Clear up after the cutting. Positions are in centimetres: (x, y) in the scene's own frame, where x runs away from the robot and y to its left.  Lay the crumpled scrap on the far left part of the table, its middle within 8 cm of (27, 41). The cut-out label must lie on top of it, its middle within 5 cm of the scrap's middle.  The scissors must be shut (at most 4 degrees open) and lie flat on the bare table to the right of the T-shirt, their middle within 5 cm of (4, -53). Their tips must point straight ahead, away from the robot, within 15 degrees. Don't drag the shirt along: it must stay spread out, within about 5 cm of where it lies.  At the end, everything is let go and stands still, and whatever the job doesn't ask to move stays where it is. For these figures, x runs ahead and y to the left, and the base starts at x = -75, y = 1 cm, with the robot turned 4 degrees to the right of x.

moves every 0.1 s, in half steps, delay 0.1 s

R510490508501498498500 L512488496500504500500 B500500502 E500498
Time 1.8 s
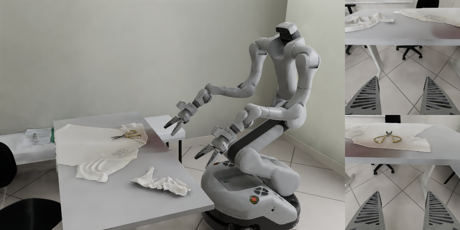C520 R491713763429565473463499593119e632654806 L537714654430565470462502593119e677655699 E500530

R519480516501496496500 L526478493501508498500
R536468529502492494500 L551464486502512496500
R546458540503488493500 L565452483502516496500
R554450548504488491500 L573446480500520496500
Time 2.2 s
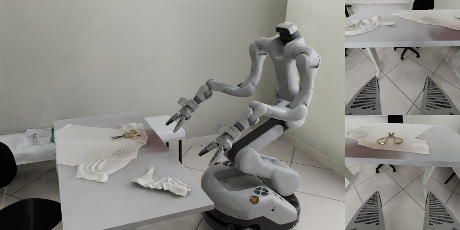C520 R496707766432567470459499591119e632655810 L543708653428565476469501595119e683654694 E500530

R557446551506488491500 L577444480500522494500
R557444551506486491500 L581442477499520493500
R557446551502484494500 L578442478498520495500
R534470533504492495500 L548470489500512496500
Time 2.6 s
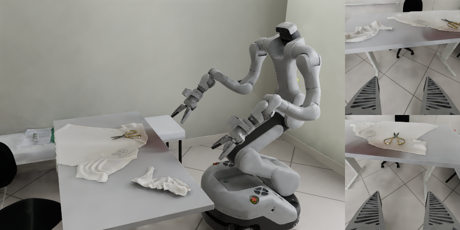C520 R507695775438570465450500587119e630655824 L558695649427567487483500599119e696648682 E500530

R535474540510494491500e440454642 L548470487500512496500
R544454557511492489500e431430664 L565452490502520496500
R552434573511488489500e437416666 L573446480499520493500
R562426577511486489500e450406661 L569454485499520493500
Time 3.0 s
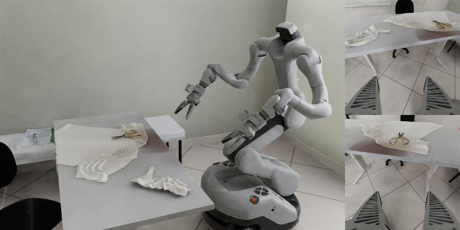C520 R513690779443573462445501584119e625651843 L569685646427569496495500600119e706640672 E500530

R558436569510488491500e464414630 L554464490500514496500
R546450556511490494500e478428597 L540476492499510497500
R521480534510494497500e490462546 L519490501501506498500e519472484
R504498512 L506498502e509482489
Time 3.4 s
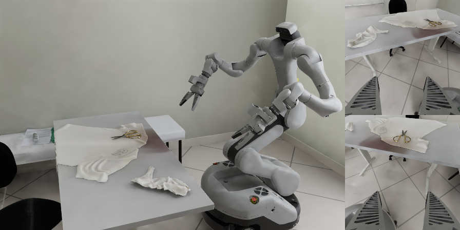C520 R522680788450577462440500580119e619639862 L579678644429570503503500600119e714631666 E500530

R504502502 L502502496
hold
hold
hold
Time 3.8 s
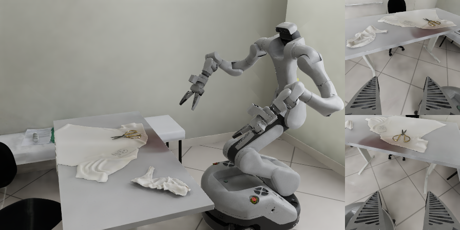C520 R522679789450578462439499579119e618637864 L580678644429571503504500600119e714629665 E500530

B505501500
B510503500
B514504500
B518506500
B519507500
B520507500
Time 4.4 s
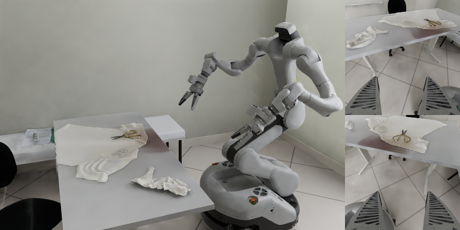C520 R520679788450578462439500579119e616637862 L577678642429571503504500600119e712629664 E500530

B520508500
B520508500
B520508500
B521508500
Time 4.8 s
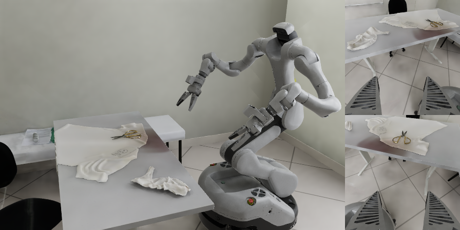C520 R516679785450578462439500579119e613637859 L574678639429571503504500600119e709629661 E500530

B521508500
B521507500
B520507500
B520507500
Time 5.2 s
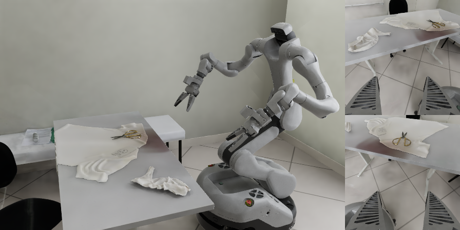C520 R512679782450578462439500579119e609637856 L570678636429571503504500600119e705629658 E500530

B520508500
B520508500
B521508500
B521508500
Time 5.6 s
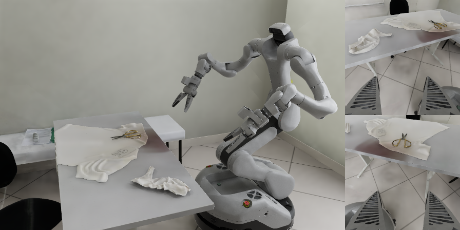C520 R509679779450578462439500579119e605637853 L566678633429571503504500600119e701629655 E500530

B521508500
B520508500
B520508500
B520508500
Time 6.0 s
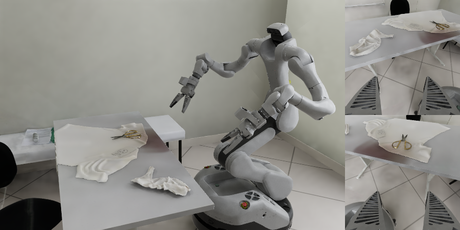C520 R505679776450578462439500579119e601637850 L562678630429571503504500600119e697629652 E500530

B520508500
B520507500
B520507500
B520507500
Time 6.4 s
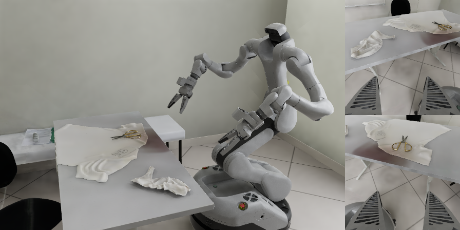C520 R501679773450578462439500579119e598637847 L558678627429571503504500600119e694629649 E500530

B521508500
B521508500
B521508500
B521508500
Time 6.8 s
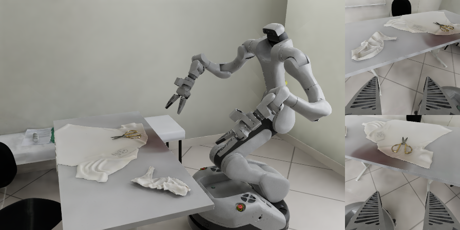C520 R497679770450578462439500579119e594637844 L555678624429571503504500600119e690629646 E500530

B520508500
B520508500
B520508500
B520508500
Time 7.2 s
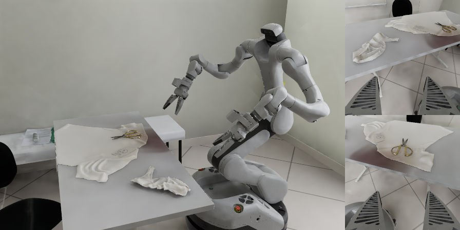C520 R494679767450578462439500579119e590637841 L551678621429571503504500600119e686629642 E500530

B520508500
B521508500
B521508500
B521507500
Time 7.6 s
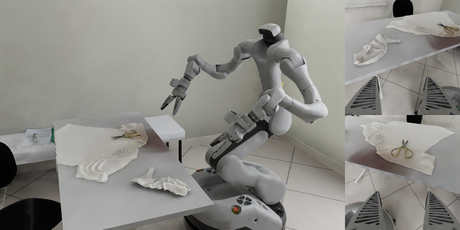C520 R490679764450578462439500579119e586637838 L547678618429571503504500600119e682629639 E500530

B520507500
B520507500
B520508500
B520508500
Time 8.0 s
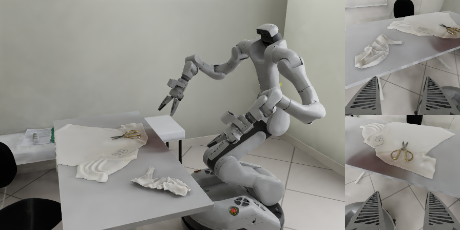C520 R486679761450578462439500579119e582637835 L543678615429571503504500600119e678629636 E500530

B520508500
B520508500
B521508500
B521508500
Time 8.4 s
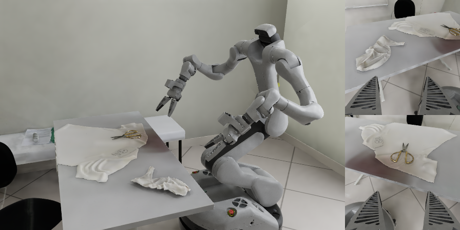C520 R482679758450578462439500579119e579637832 L540678612429571503504500600119e675629633 E500530

B521508500
B521508500
B520508500
B520508500
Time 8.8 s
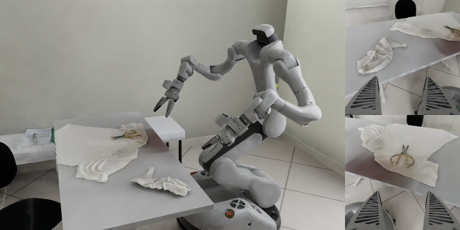C520 R478679755450578462439500579119e575637829 L536678609429571503504500600119e671629630 E500530

B520507500
B520507500
B520507500
B520508500
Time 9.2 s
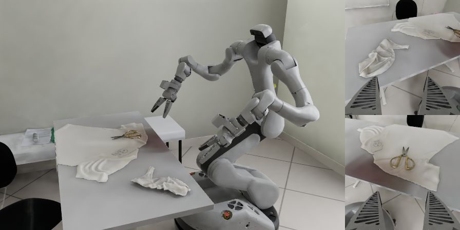C520 R475679752450578462439500579119e571637826 L532678606429571503504500600119e667629627 E500530

B520508500
B521508500
B521508500
B521508500
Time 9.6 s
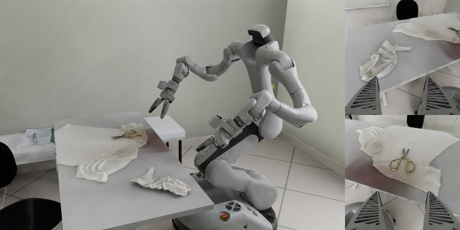C520 R471679749450578462439500579119e567637823 L528678603429571503504500600119e663629624 E500530

B521508500
B520508500
B520508500
B520508500
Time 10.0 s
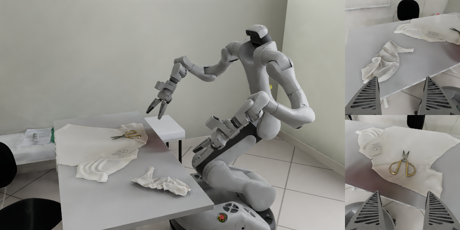C520 R467679745450578462439500579119e564637820 L524678600429571503504500600119e660629621 E500530

B520507500
B520507500
B520507500
B520508500
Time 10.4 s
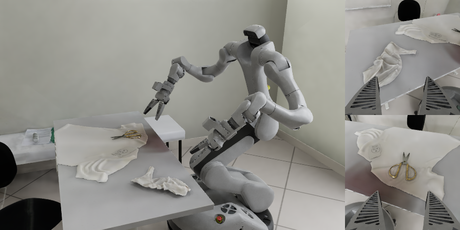C520 R463679742450578462439500579119e560637817 L521678597429571503504500600119e656629618 E500530

B521508500
B521508500
B521508500
B521508500
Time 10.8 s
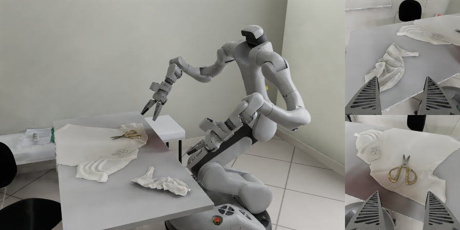C520 R460679739450578462439500579119e556637814 L517678594429571503504500600119e652629615 E500530

B520508500
B520508500
B520508500
B520508500
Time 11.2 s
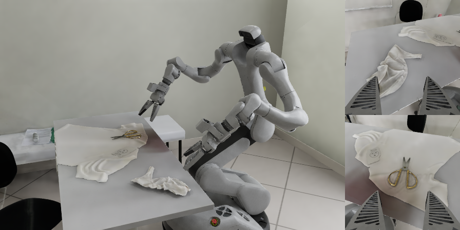C520 R456679736450578462439500579119e552637811 L513678591429571503504500600119e648629612 E500530

B520508500
B520507500
B520507500
B521507500
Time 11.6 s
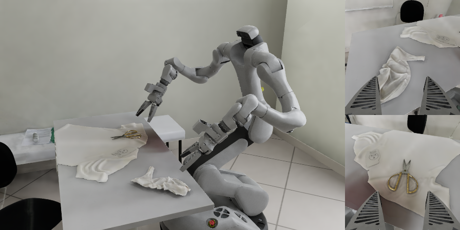C520 R452679733450578462439500579119e549637808 L509678588429571503504500600119e645629609 E500530

B521508500
B521508500
B521508500
B520508500
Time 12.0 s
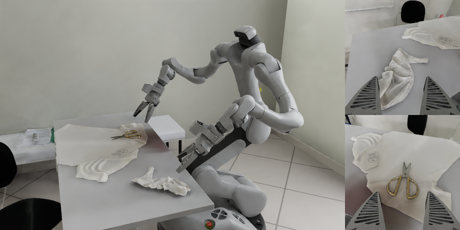C520 R448679730450578462439500579119e545637805 L506678585429571503504500600119e641629606 E500530

B520508500
B520508500
B520508500
B516506500
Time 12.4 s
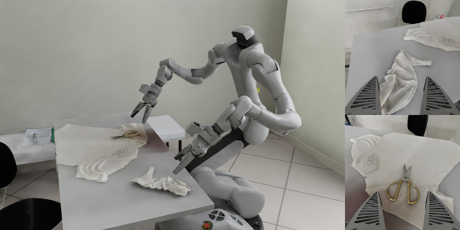C520 R445679727450578462439500579119e541637802 L502678582429571503504500600119e637629603 E500530

B511505500
B507503500
hold
hold
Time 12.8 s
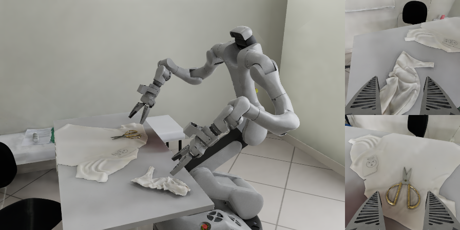C520 R442679725450578462439500579119e539638800 L500678580429571503504500600119e635629601 E500530

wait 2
R494516498501506498487
R491532494502512496487
R486548486503516493470e487506484
R481560484504520491476e481502484
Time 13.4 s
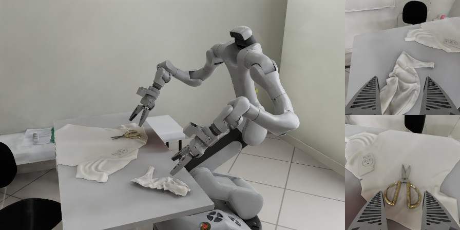C520 R442685725451580466443500582097e538640797 L499678580429571503504500600119e634629601 E500530

R471542497504520495478
R477528493502516496489
R489512491500508500495e489496500
R492498493e493488512
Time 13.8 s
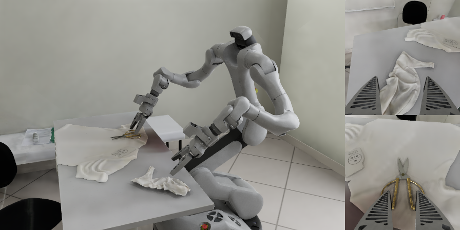C520 R439695723451583474453500588066e536641793 L499678580429571503504500600119e634629601 E500530

R494494500
hold
R502500494
R502500494
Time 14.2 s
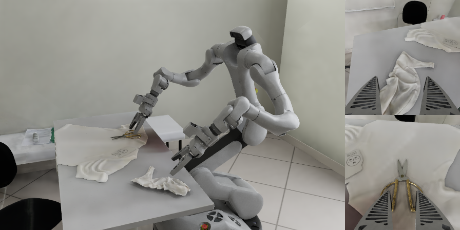C520 R438694723450583474454499589066e535640795 L499678580429571503504500600119e634629601 E500530

hold
hold
hold
R499510497
R497520497
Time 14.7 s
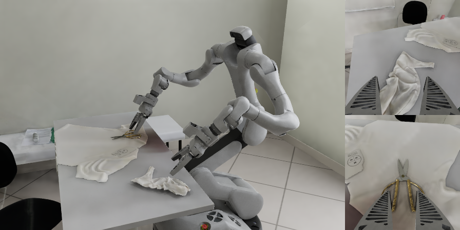C520 R439695722450583474454500589066e535639795 L499678580429571503504500600119e634629601 E500530

R497524503e495482522
R498524506e495476528
R493514512
R495510511
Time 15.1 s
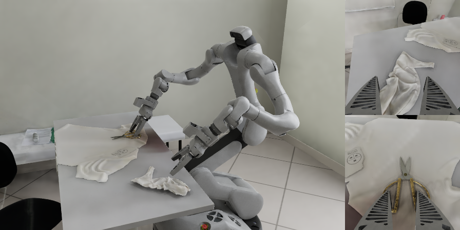C520 R439699721450583473453501588066e535637798 L499678580429571503504500600119e634629601 E500530

R497508507501502498493
R497506507501502498493e493486512
R498506506502500501487e493484517
R500506506502500501491
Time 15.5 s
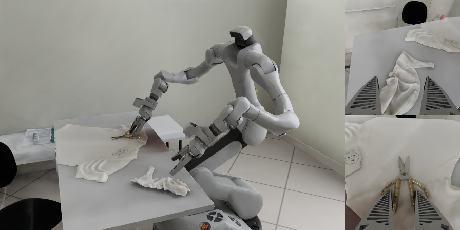C520 R438699722450583473454501589057e535636799 L499678580429571503504500600119e634629601 E500530

R500506504503500499486
R502506505503500499486
R502506505501500498486
R502506505501500498486
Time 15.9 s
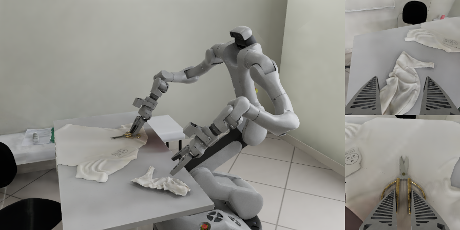C520 R438699722450583474454501589036e534635800 L499678580429571503504500600119e634629601 E500530

R502506505503500499486
R504506506503500499486
R503506503501500498488
R503504503500500500493
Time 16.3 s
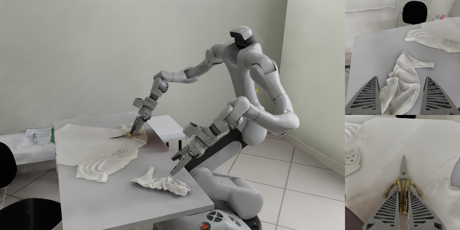C520 R438699722450583474454501589021e534635800 L499678580429571503504500600119e634629601 E500530

R503504503500500500493
R502484505503500499493
R501462507
R490450515e480466522
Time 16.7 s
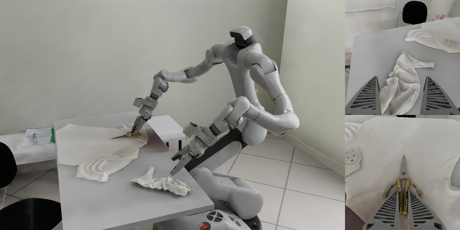C520 R439698722452583474454501589021e534634800 L499678580429571503504500600119e634629601 E500530

R479450524e483456532
R481468520
R489482506
R494490498
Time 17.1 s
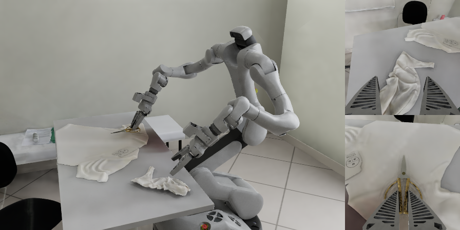C520 R438692726451584475454500589021e531629804 L499678580429571503504500600119e634629601 E500530

R492492499
R491492501
R491492501
R493494501
R496496500
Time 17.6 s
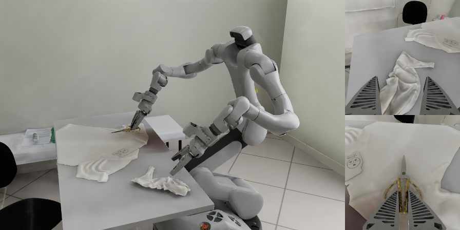C520 R438691725451583474454500589021e531629804 L499678580429571503504500600119e634629601 E500530

hold
hold
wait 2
R489500526
R479500552
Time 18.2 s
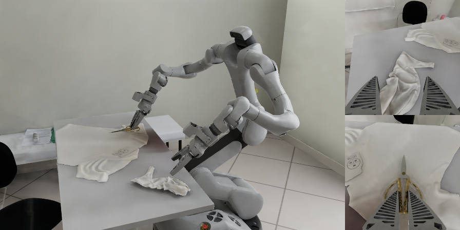C520 R437690726450583474454501589021e531628805 L499678580429571503504500600119e634629601 E500530

R472510590
R469514613
R468518627
R471522629
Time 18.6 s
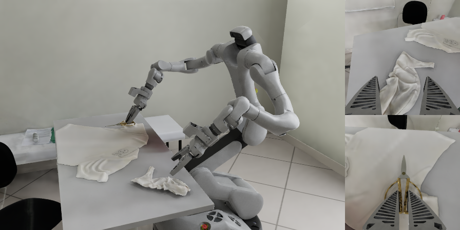C520 R428687743449582473454501589021e533622811 L499678580429571503504500600119e634629601 E500530

R470520628
R467518625e513484516
R464514626e506490507
R466512622
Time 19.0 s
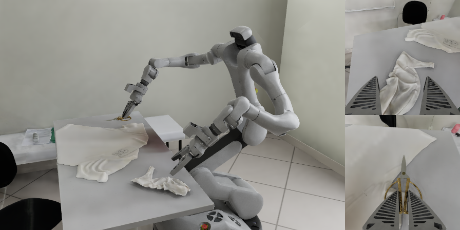C520 R419688768450582474454500589021e535615816 L499678580429571503504500600119e634629601 E500530

R462510620
R459512622e484492496
R468532590e487520484
R473544545
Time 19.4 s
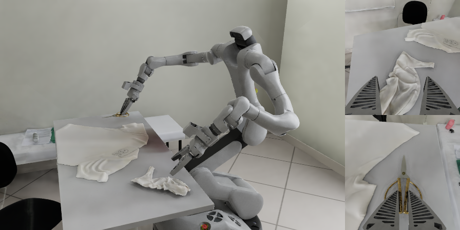C520 R412692792451584475454499589021e533612816 L499678580429571503504500600119e634629601 E500530

R485538516
R491524505
R499520497e503526488
R503516499e503526488
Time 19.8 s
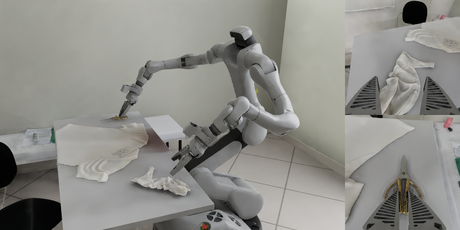C520 R409699796450583475454499589021e532616813 L499678580429571503504500600119e634629601 E500530

R504512495
R503510497
R504508502500500500517
R504508500500500500517
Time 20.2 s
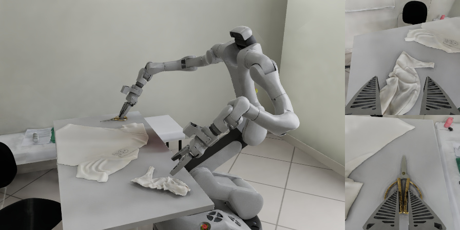C520 R408700795450583474454500589024e532619812 L499678580429571503504500600119e634629601 E500530

R506508502500500500512
R506508502
R506508502
R506508502
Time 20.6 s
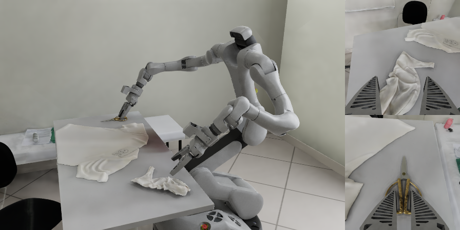C520 R408700795449582474454500589037e532619812 L499678580429571503504500600119e634629601 E500530

R506506502
R504506502
R504504502
R502504501
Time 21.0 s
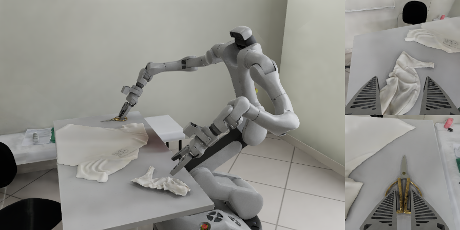C520 R409700795450582474454500589037e532619812 L499678580429571503504500600119e634630601 E500530

R502504501
R502504501
R502504501
R502504501
R502504501
R502504501
R502504501
R502504501
R506478502 L495510502499490497485
R507452503 L492520503500480496485
R513426499501492498500 L485528509502466496467
R521414496501484498500 L481536510502458496474
R520422493501482498500e499472513 L489540506499458493476
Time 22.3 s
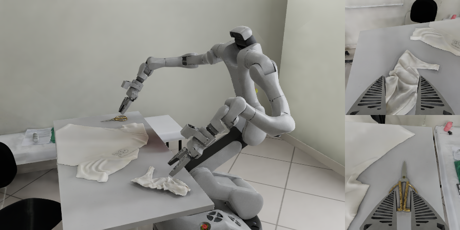C520 R410688796450582472451500587037e533615815 L497682581431572494491500600080e631634604 E500530

R524446495502484496500e497488503 L494544504499458491488
R512472492498492499500 L500532504501468492494
R504492495 L502520505500480494500e483510504
R503502497 L502508501499492497500
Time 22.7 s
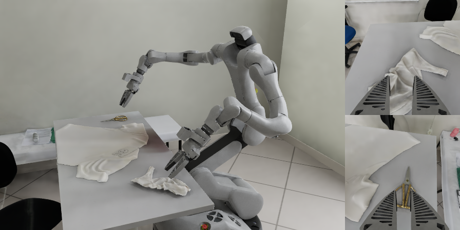C520 R413678795453583469444500583037e533611816 L496688582435574481473500596062e628636605 E500530

L497498497
hold
hold
hold
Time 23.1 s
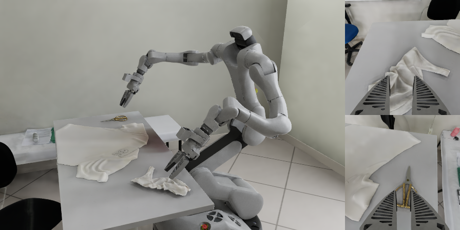C520 R413679795453583469444500583037e533611817 L496688581436574480471501596062e627636604 E500530

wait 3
L490520498
L479540494502498501500
L487540490
L494530493e509468473
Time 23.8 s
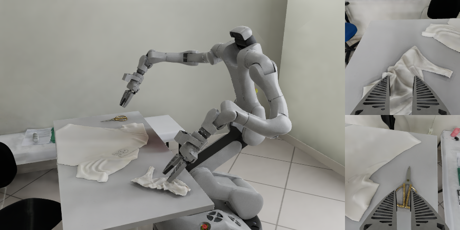C520 R413678794453583468444500583037e533611817 L493693581436574480470500596062e627635603 E500530

L500520496e510462470
L505512489
L504508495
L504506500
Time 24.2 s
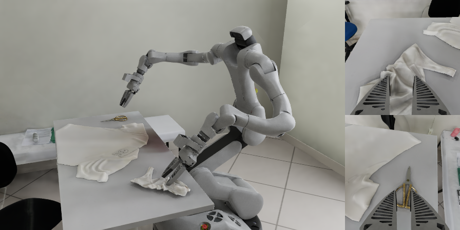C520 R413678794453583468444500583037e533611817 L492696581436574480470500595062e628630599 E500530

L504506500501500498460e502482486
L503506499501500498460e502482486
L504506500499502497460
L504504502501500498478
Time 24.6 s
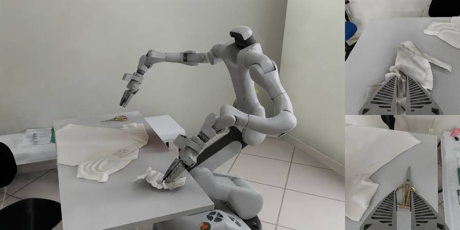C520 R413678794453583468444500583037e533611817 L492696581436574480470500595015e629628598 E500530

L503504499501500498492
L500500500500500500492
L500500500500500500492
L496486498
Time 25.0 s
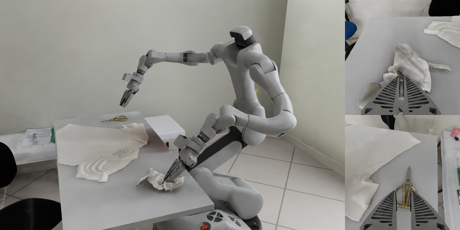C520 R413678794453583468444500583037e533611817 L493697580436574480470500595008e628628598 E500530

L494470498
L490460494
L485456494e488470476
L489470495e495470476
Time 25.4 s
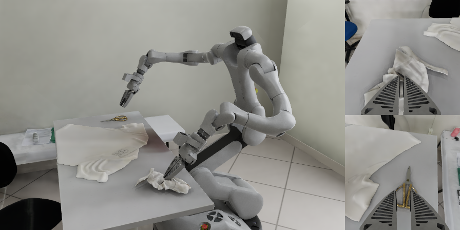C520 R413678794453583468444500583037e533611817 L492692581437575481470499595008e627628597 E500530

L495484487
L495494496
L494496498
L496496498
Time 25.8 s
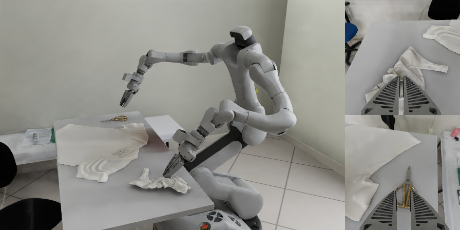C520 R413678794453583468444500583037e533611817 L492690580437575480470500595008e627624594 E500530

L494494498
L496496498
hold
hold
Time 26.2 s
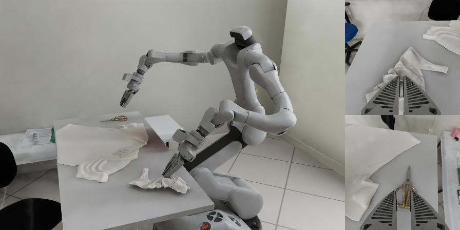C520 R413678794453583468444500583037e533611817 L491689580436574480470500595008e627624594 E500530

hold
hold
L478500485499502502492
L455500469498506504492
L429494445496506505492
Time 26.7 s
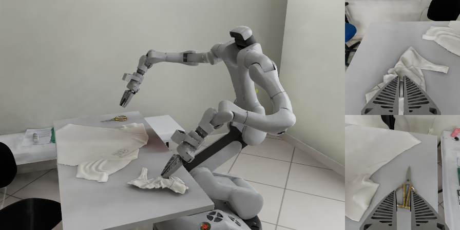C520 R413678794453583468444500583037e533611817 L488690579435574482472499596008e624623593 E500530

L414490430495506507492
L404484424495508511492e432464470
L404482424495508511492
L411486431495506511492
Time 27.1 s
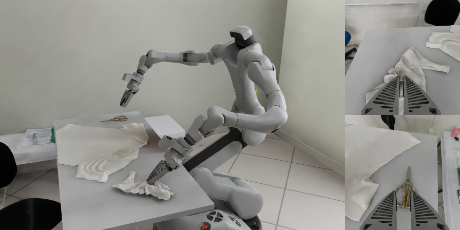C520 R413678794453583468444500583037e533611817 L472692568431571485478499598008e612618588 E500530

L415488439495508511492
L431502457497504507492
L444506462
L455516477
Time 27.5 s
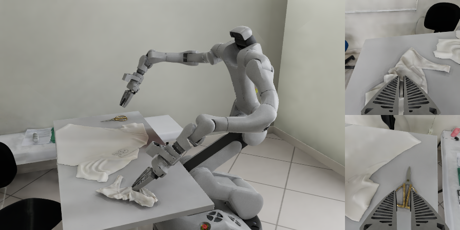C520 R413678794453583468444500583037e533611817 L458693558427567487482500598008e600615586 E500530

L459518479
L475510488500500500540
L491502496500500500540
L500504500500500500529
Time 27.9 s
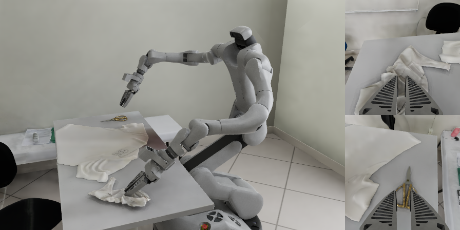C520 R413678794453583468444500583037e533611817 L451695555427567487482500598030e593615587 E500530

L502506501500500500506
L502506501
L502506501
L502506501
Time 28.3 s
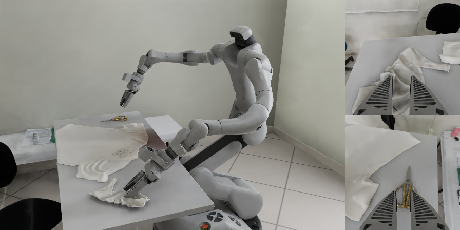C520 R413678794453583468444500583037e533611817 L451695554426566487482500598046e593615587 E500530

L502504501
hold
hold
hold
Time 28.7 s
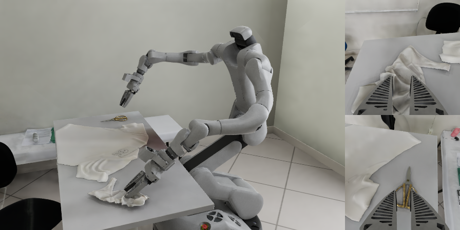C520 R413678794453583468444500583037e533611817 L452696555427567487482500598046e593616587 E500530

hold
hold
hold
hold
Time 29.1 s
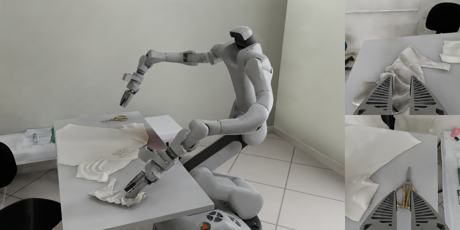C520 R413678794453583468444500583037e533611817 L452696555427567487482500598046e593615587 E500530

L498472504
L499446508
L496422537501506498500
L490408563501510498500
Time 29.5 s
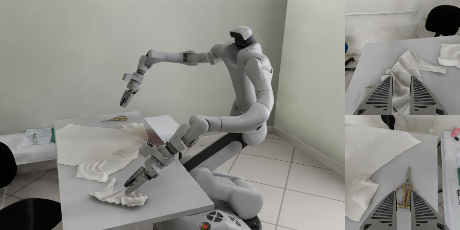C520 R413678794453583468444500583037e533611817 L452689557427567487482500598046e594614586 E500530

L481440594498520499500
L480482619498528499500
L481506626501530498496
L478510623501530498500
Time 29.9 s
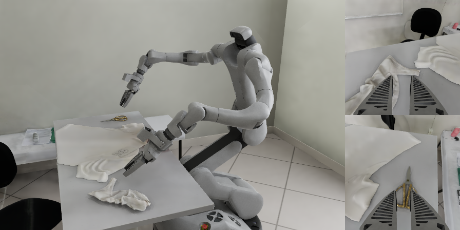C520 R413678794453583468444500583037e533611817 L448681577426568498498500600046e593612585 E500530

L477510625500530500495
L473504625499528502500e471518514
L473504625499528502500e463518517
L475512635501530498500
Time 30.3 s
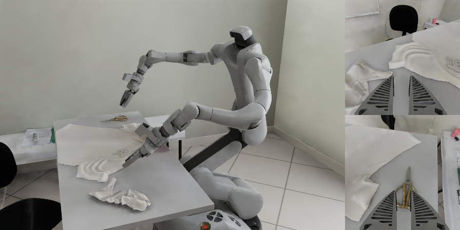C520 R413678794453583468444500583037e533611817 L445685602428568513519501598041e588614587 E500530

L474508628500528500495
L470502622499528502495
L472504622500528500495
L471500620502526501500
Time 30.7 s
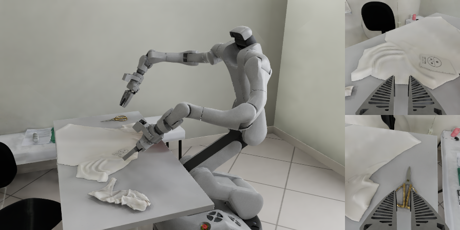C520 R413678794453583468444500583037e533611817 L442690629434570528539500592035e579616591 E500530

L472496595501522503500
L478496569501516503500
L485492533499508502500
L491492511
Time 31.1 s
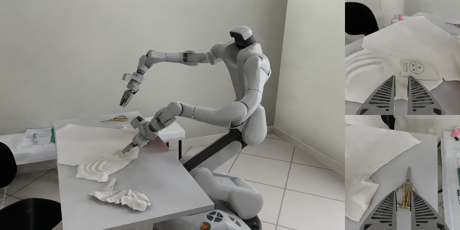C520 R413678794453583468444500583037e533611817 L438691647439570537551500586033e570616595 E500530

L496494500e500506504
hold
L503504503
hold
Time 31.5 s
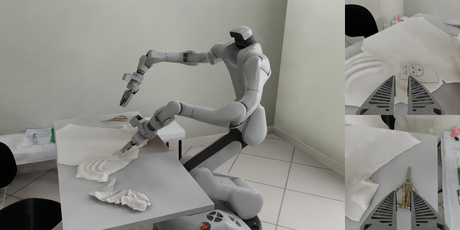C520 R413678794453583468444500583037e533611817 L437691647438570537552501585033e570616596 E500530

hold
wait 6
L484508508
L467516517500502500500
L453516524502504501500
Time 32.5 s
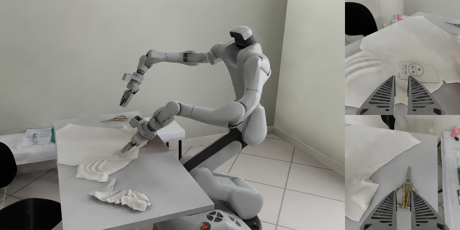C520 R413678794453583468444500583037e533611817 L436693649439570537552500585033e567616597 E500530

L449516525501506503500
L464518515
L477516508
L490512503
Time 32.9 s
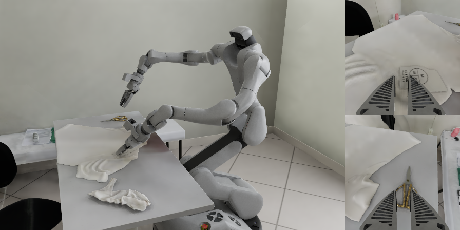C520 R413678794453583468444500583037e533611817 L429697652440570539554499584033e560615602 E500530

L495506502
L497504501
L498504499
L498504499499500502466
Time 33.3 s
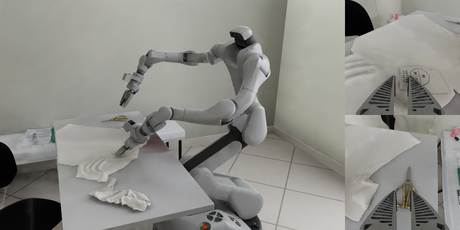C520 R413678794453583468444500583037e533611817 L428698653440570539554500584033e559616603 E500530

L500504500500500500466
L500504500500500500488
L500502500500500500492
L498500499499500502492
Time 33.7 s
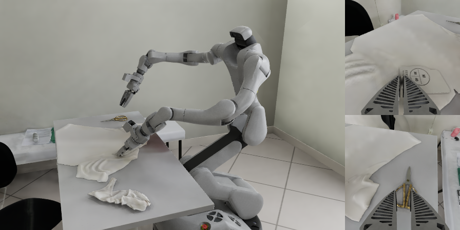C520 R413678794453583468444500583037e533611817 L428699653440570539554499584008e559616603 E500530

L498500499499500502492
L500484500
L500470500
L501462498
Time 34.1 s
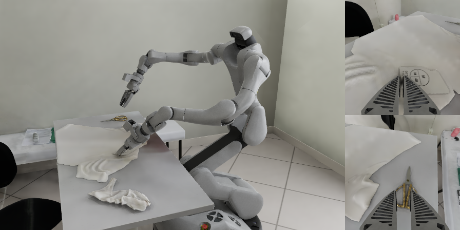C520 R413678794453583468444500583037e533611817 L428697653439569539555500584008e560616602 E500530

L499458497
L498472499
L500490500
hold
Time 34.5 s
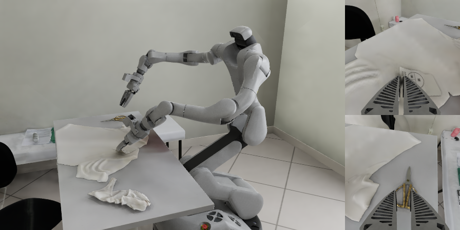C520 R413678794453583468444500583037e533611817 L428691653439569539555501584008e560614601 E500530

hold
hold
hold
L500470496501498498492
L500440489
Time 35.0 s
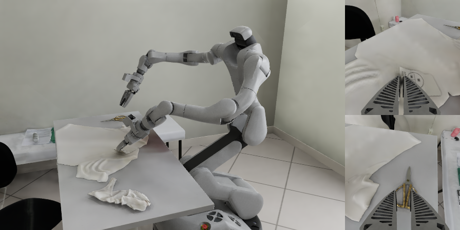C520 R413678794453583468444500583037e533611817 L428690652440569539554500584008e561614600 E500530

L503408460501482503492
L511394435500468504492
L528422416500464500492
L531442407502466501492
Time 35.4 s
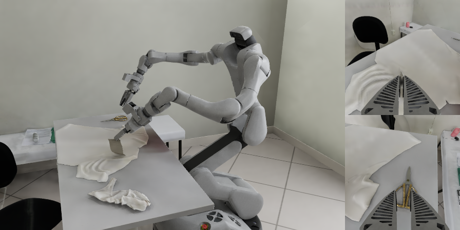C520 R413678794453583468444500583037e533611817 L428670641432567529539500592008e565613597 E500530

L530468394501468498492
L529488387500470496492
L526496379500472496492
L524502378502472496492e528488479
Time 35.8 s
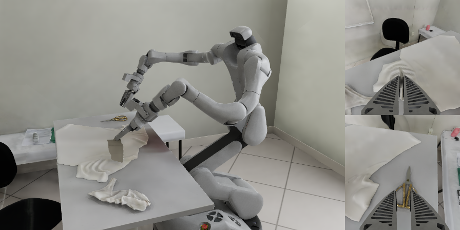C520 R413678794453583468444500583037e533611817 L433661617427567512516500599008e572617595 E500530

L525506370502472494492e526480474
L519496357499470497492
L521498364499470497492
L528514373500470496492
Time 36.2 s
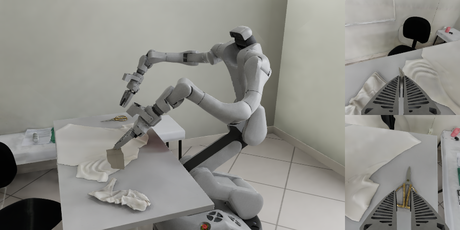C520 R413678794453583468444500583037e533611817 L437660590427568497495500600008e577614591 E500530

L530528385500480496492e533470472
L531538398501492498492e544452462
L532532384497494501492
L533544392
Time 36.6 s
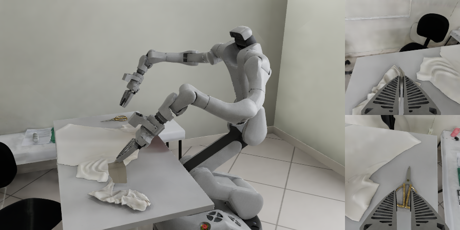C520 R413678795453583468444500583037e533611817 L443666569429570490485499599008e583610586 E500530

L534558406
L534564412
L528568425
L525566433
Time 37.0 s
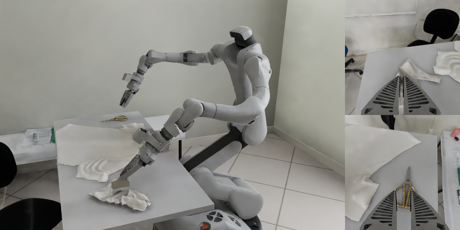C520 R413678795453583468444500583037e533611817 L449677552429570489484500599008e588606584 E500530

L521566444
L519568447
L515554463
L507536477
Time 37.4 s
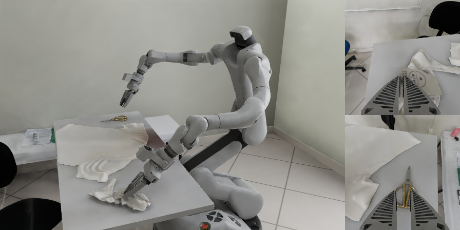C520 R413678795453583468444500583037e533611817 L453690541430570488484500599008e587606584 E500530

L500518489499500502521
L497506497499500502521
L498502499500502500517
hold
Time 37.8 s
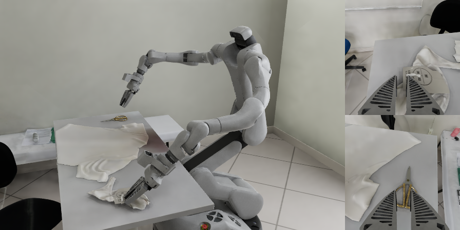C520 R413678795453583468444500583037e533611817 L454694539429570489484499599026e586607584 E500530

L497498497
L496498498
hold
hold
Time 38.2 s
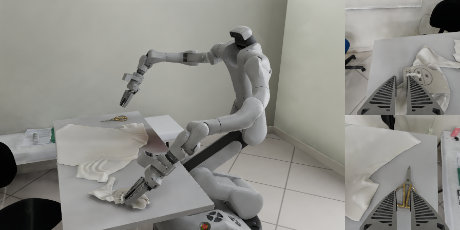C520 R413678795453583468444500583037e533611817 L454694539429570489484500599027e586607584 E500530

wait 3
L502470501
L502440501
L523414503
L543402507
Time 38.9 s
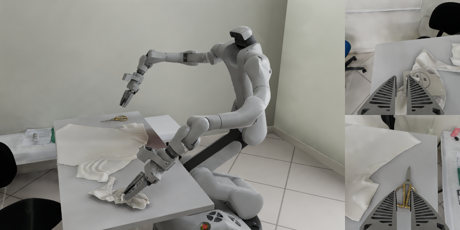C520 R413678795453583468444500583037e533611817 L454685539429569489484500599028e589605583 E500530

L558428506
L557452508
L538484507
L518504503
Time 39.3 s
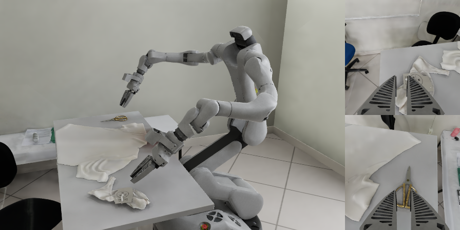C520 R413678795453583468444500583037e533611817 L462669540428569489484500599028e599600580 E500530

L507508505
L505506504
L505504504
L505504504
L503504503
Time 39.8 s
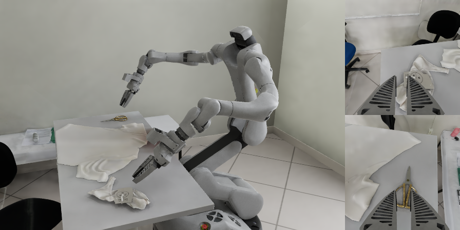C520 R413678795453583468444500583037e533611817 L463670540429570489484500599028e600599580 E500530

hold
hold
hold
hold
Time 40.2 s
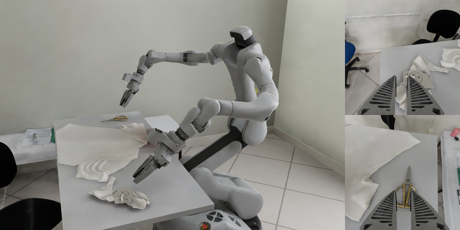C520 R413678795453583468444500583037e533611817 L463670540429570489484500599028e600599580 E500530

hold
hold
hold
hold
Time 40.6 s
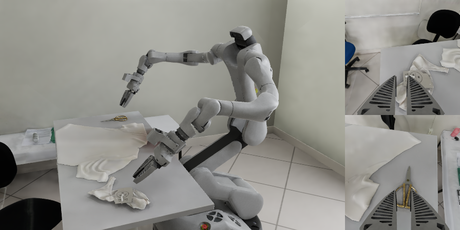C520 R413678795453583468444500583037e533611817 L464670540429570489484500599028e600599580 E500530

hold
hold
hold
hold
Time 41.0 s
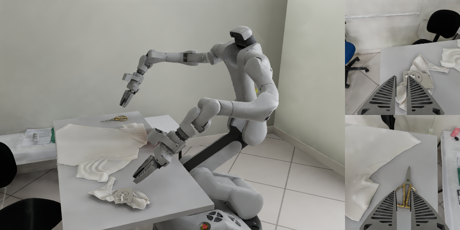C520 R413678795453583468444500583037e533611817 L464670540429570489484500599028e600599580 E500530

hold
hold
hold
hold
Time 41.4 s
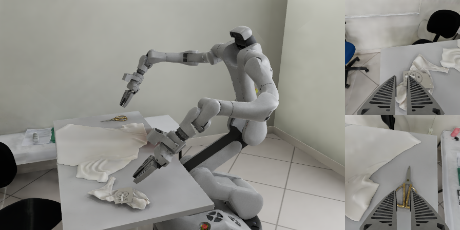C520 R413678795453583468444500583037e533611817 L464670540429570489484500599028e600599580 E500530

done
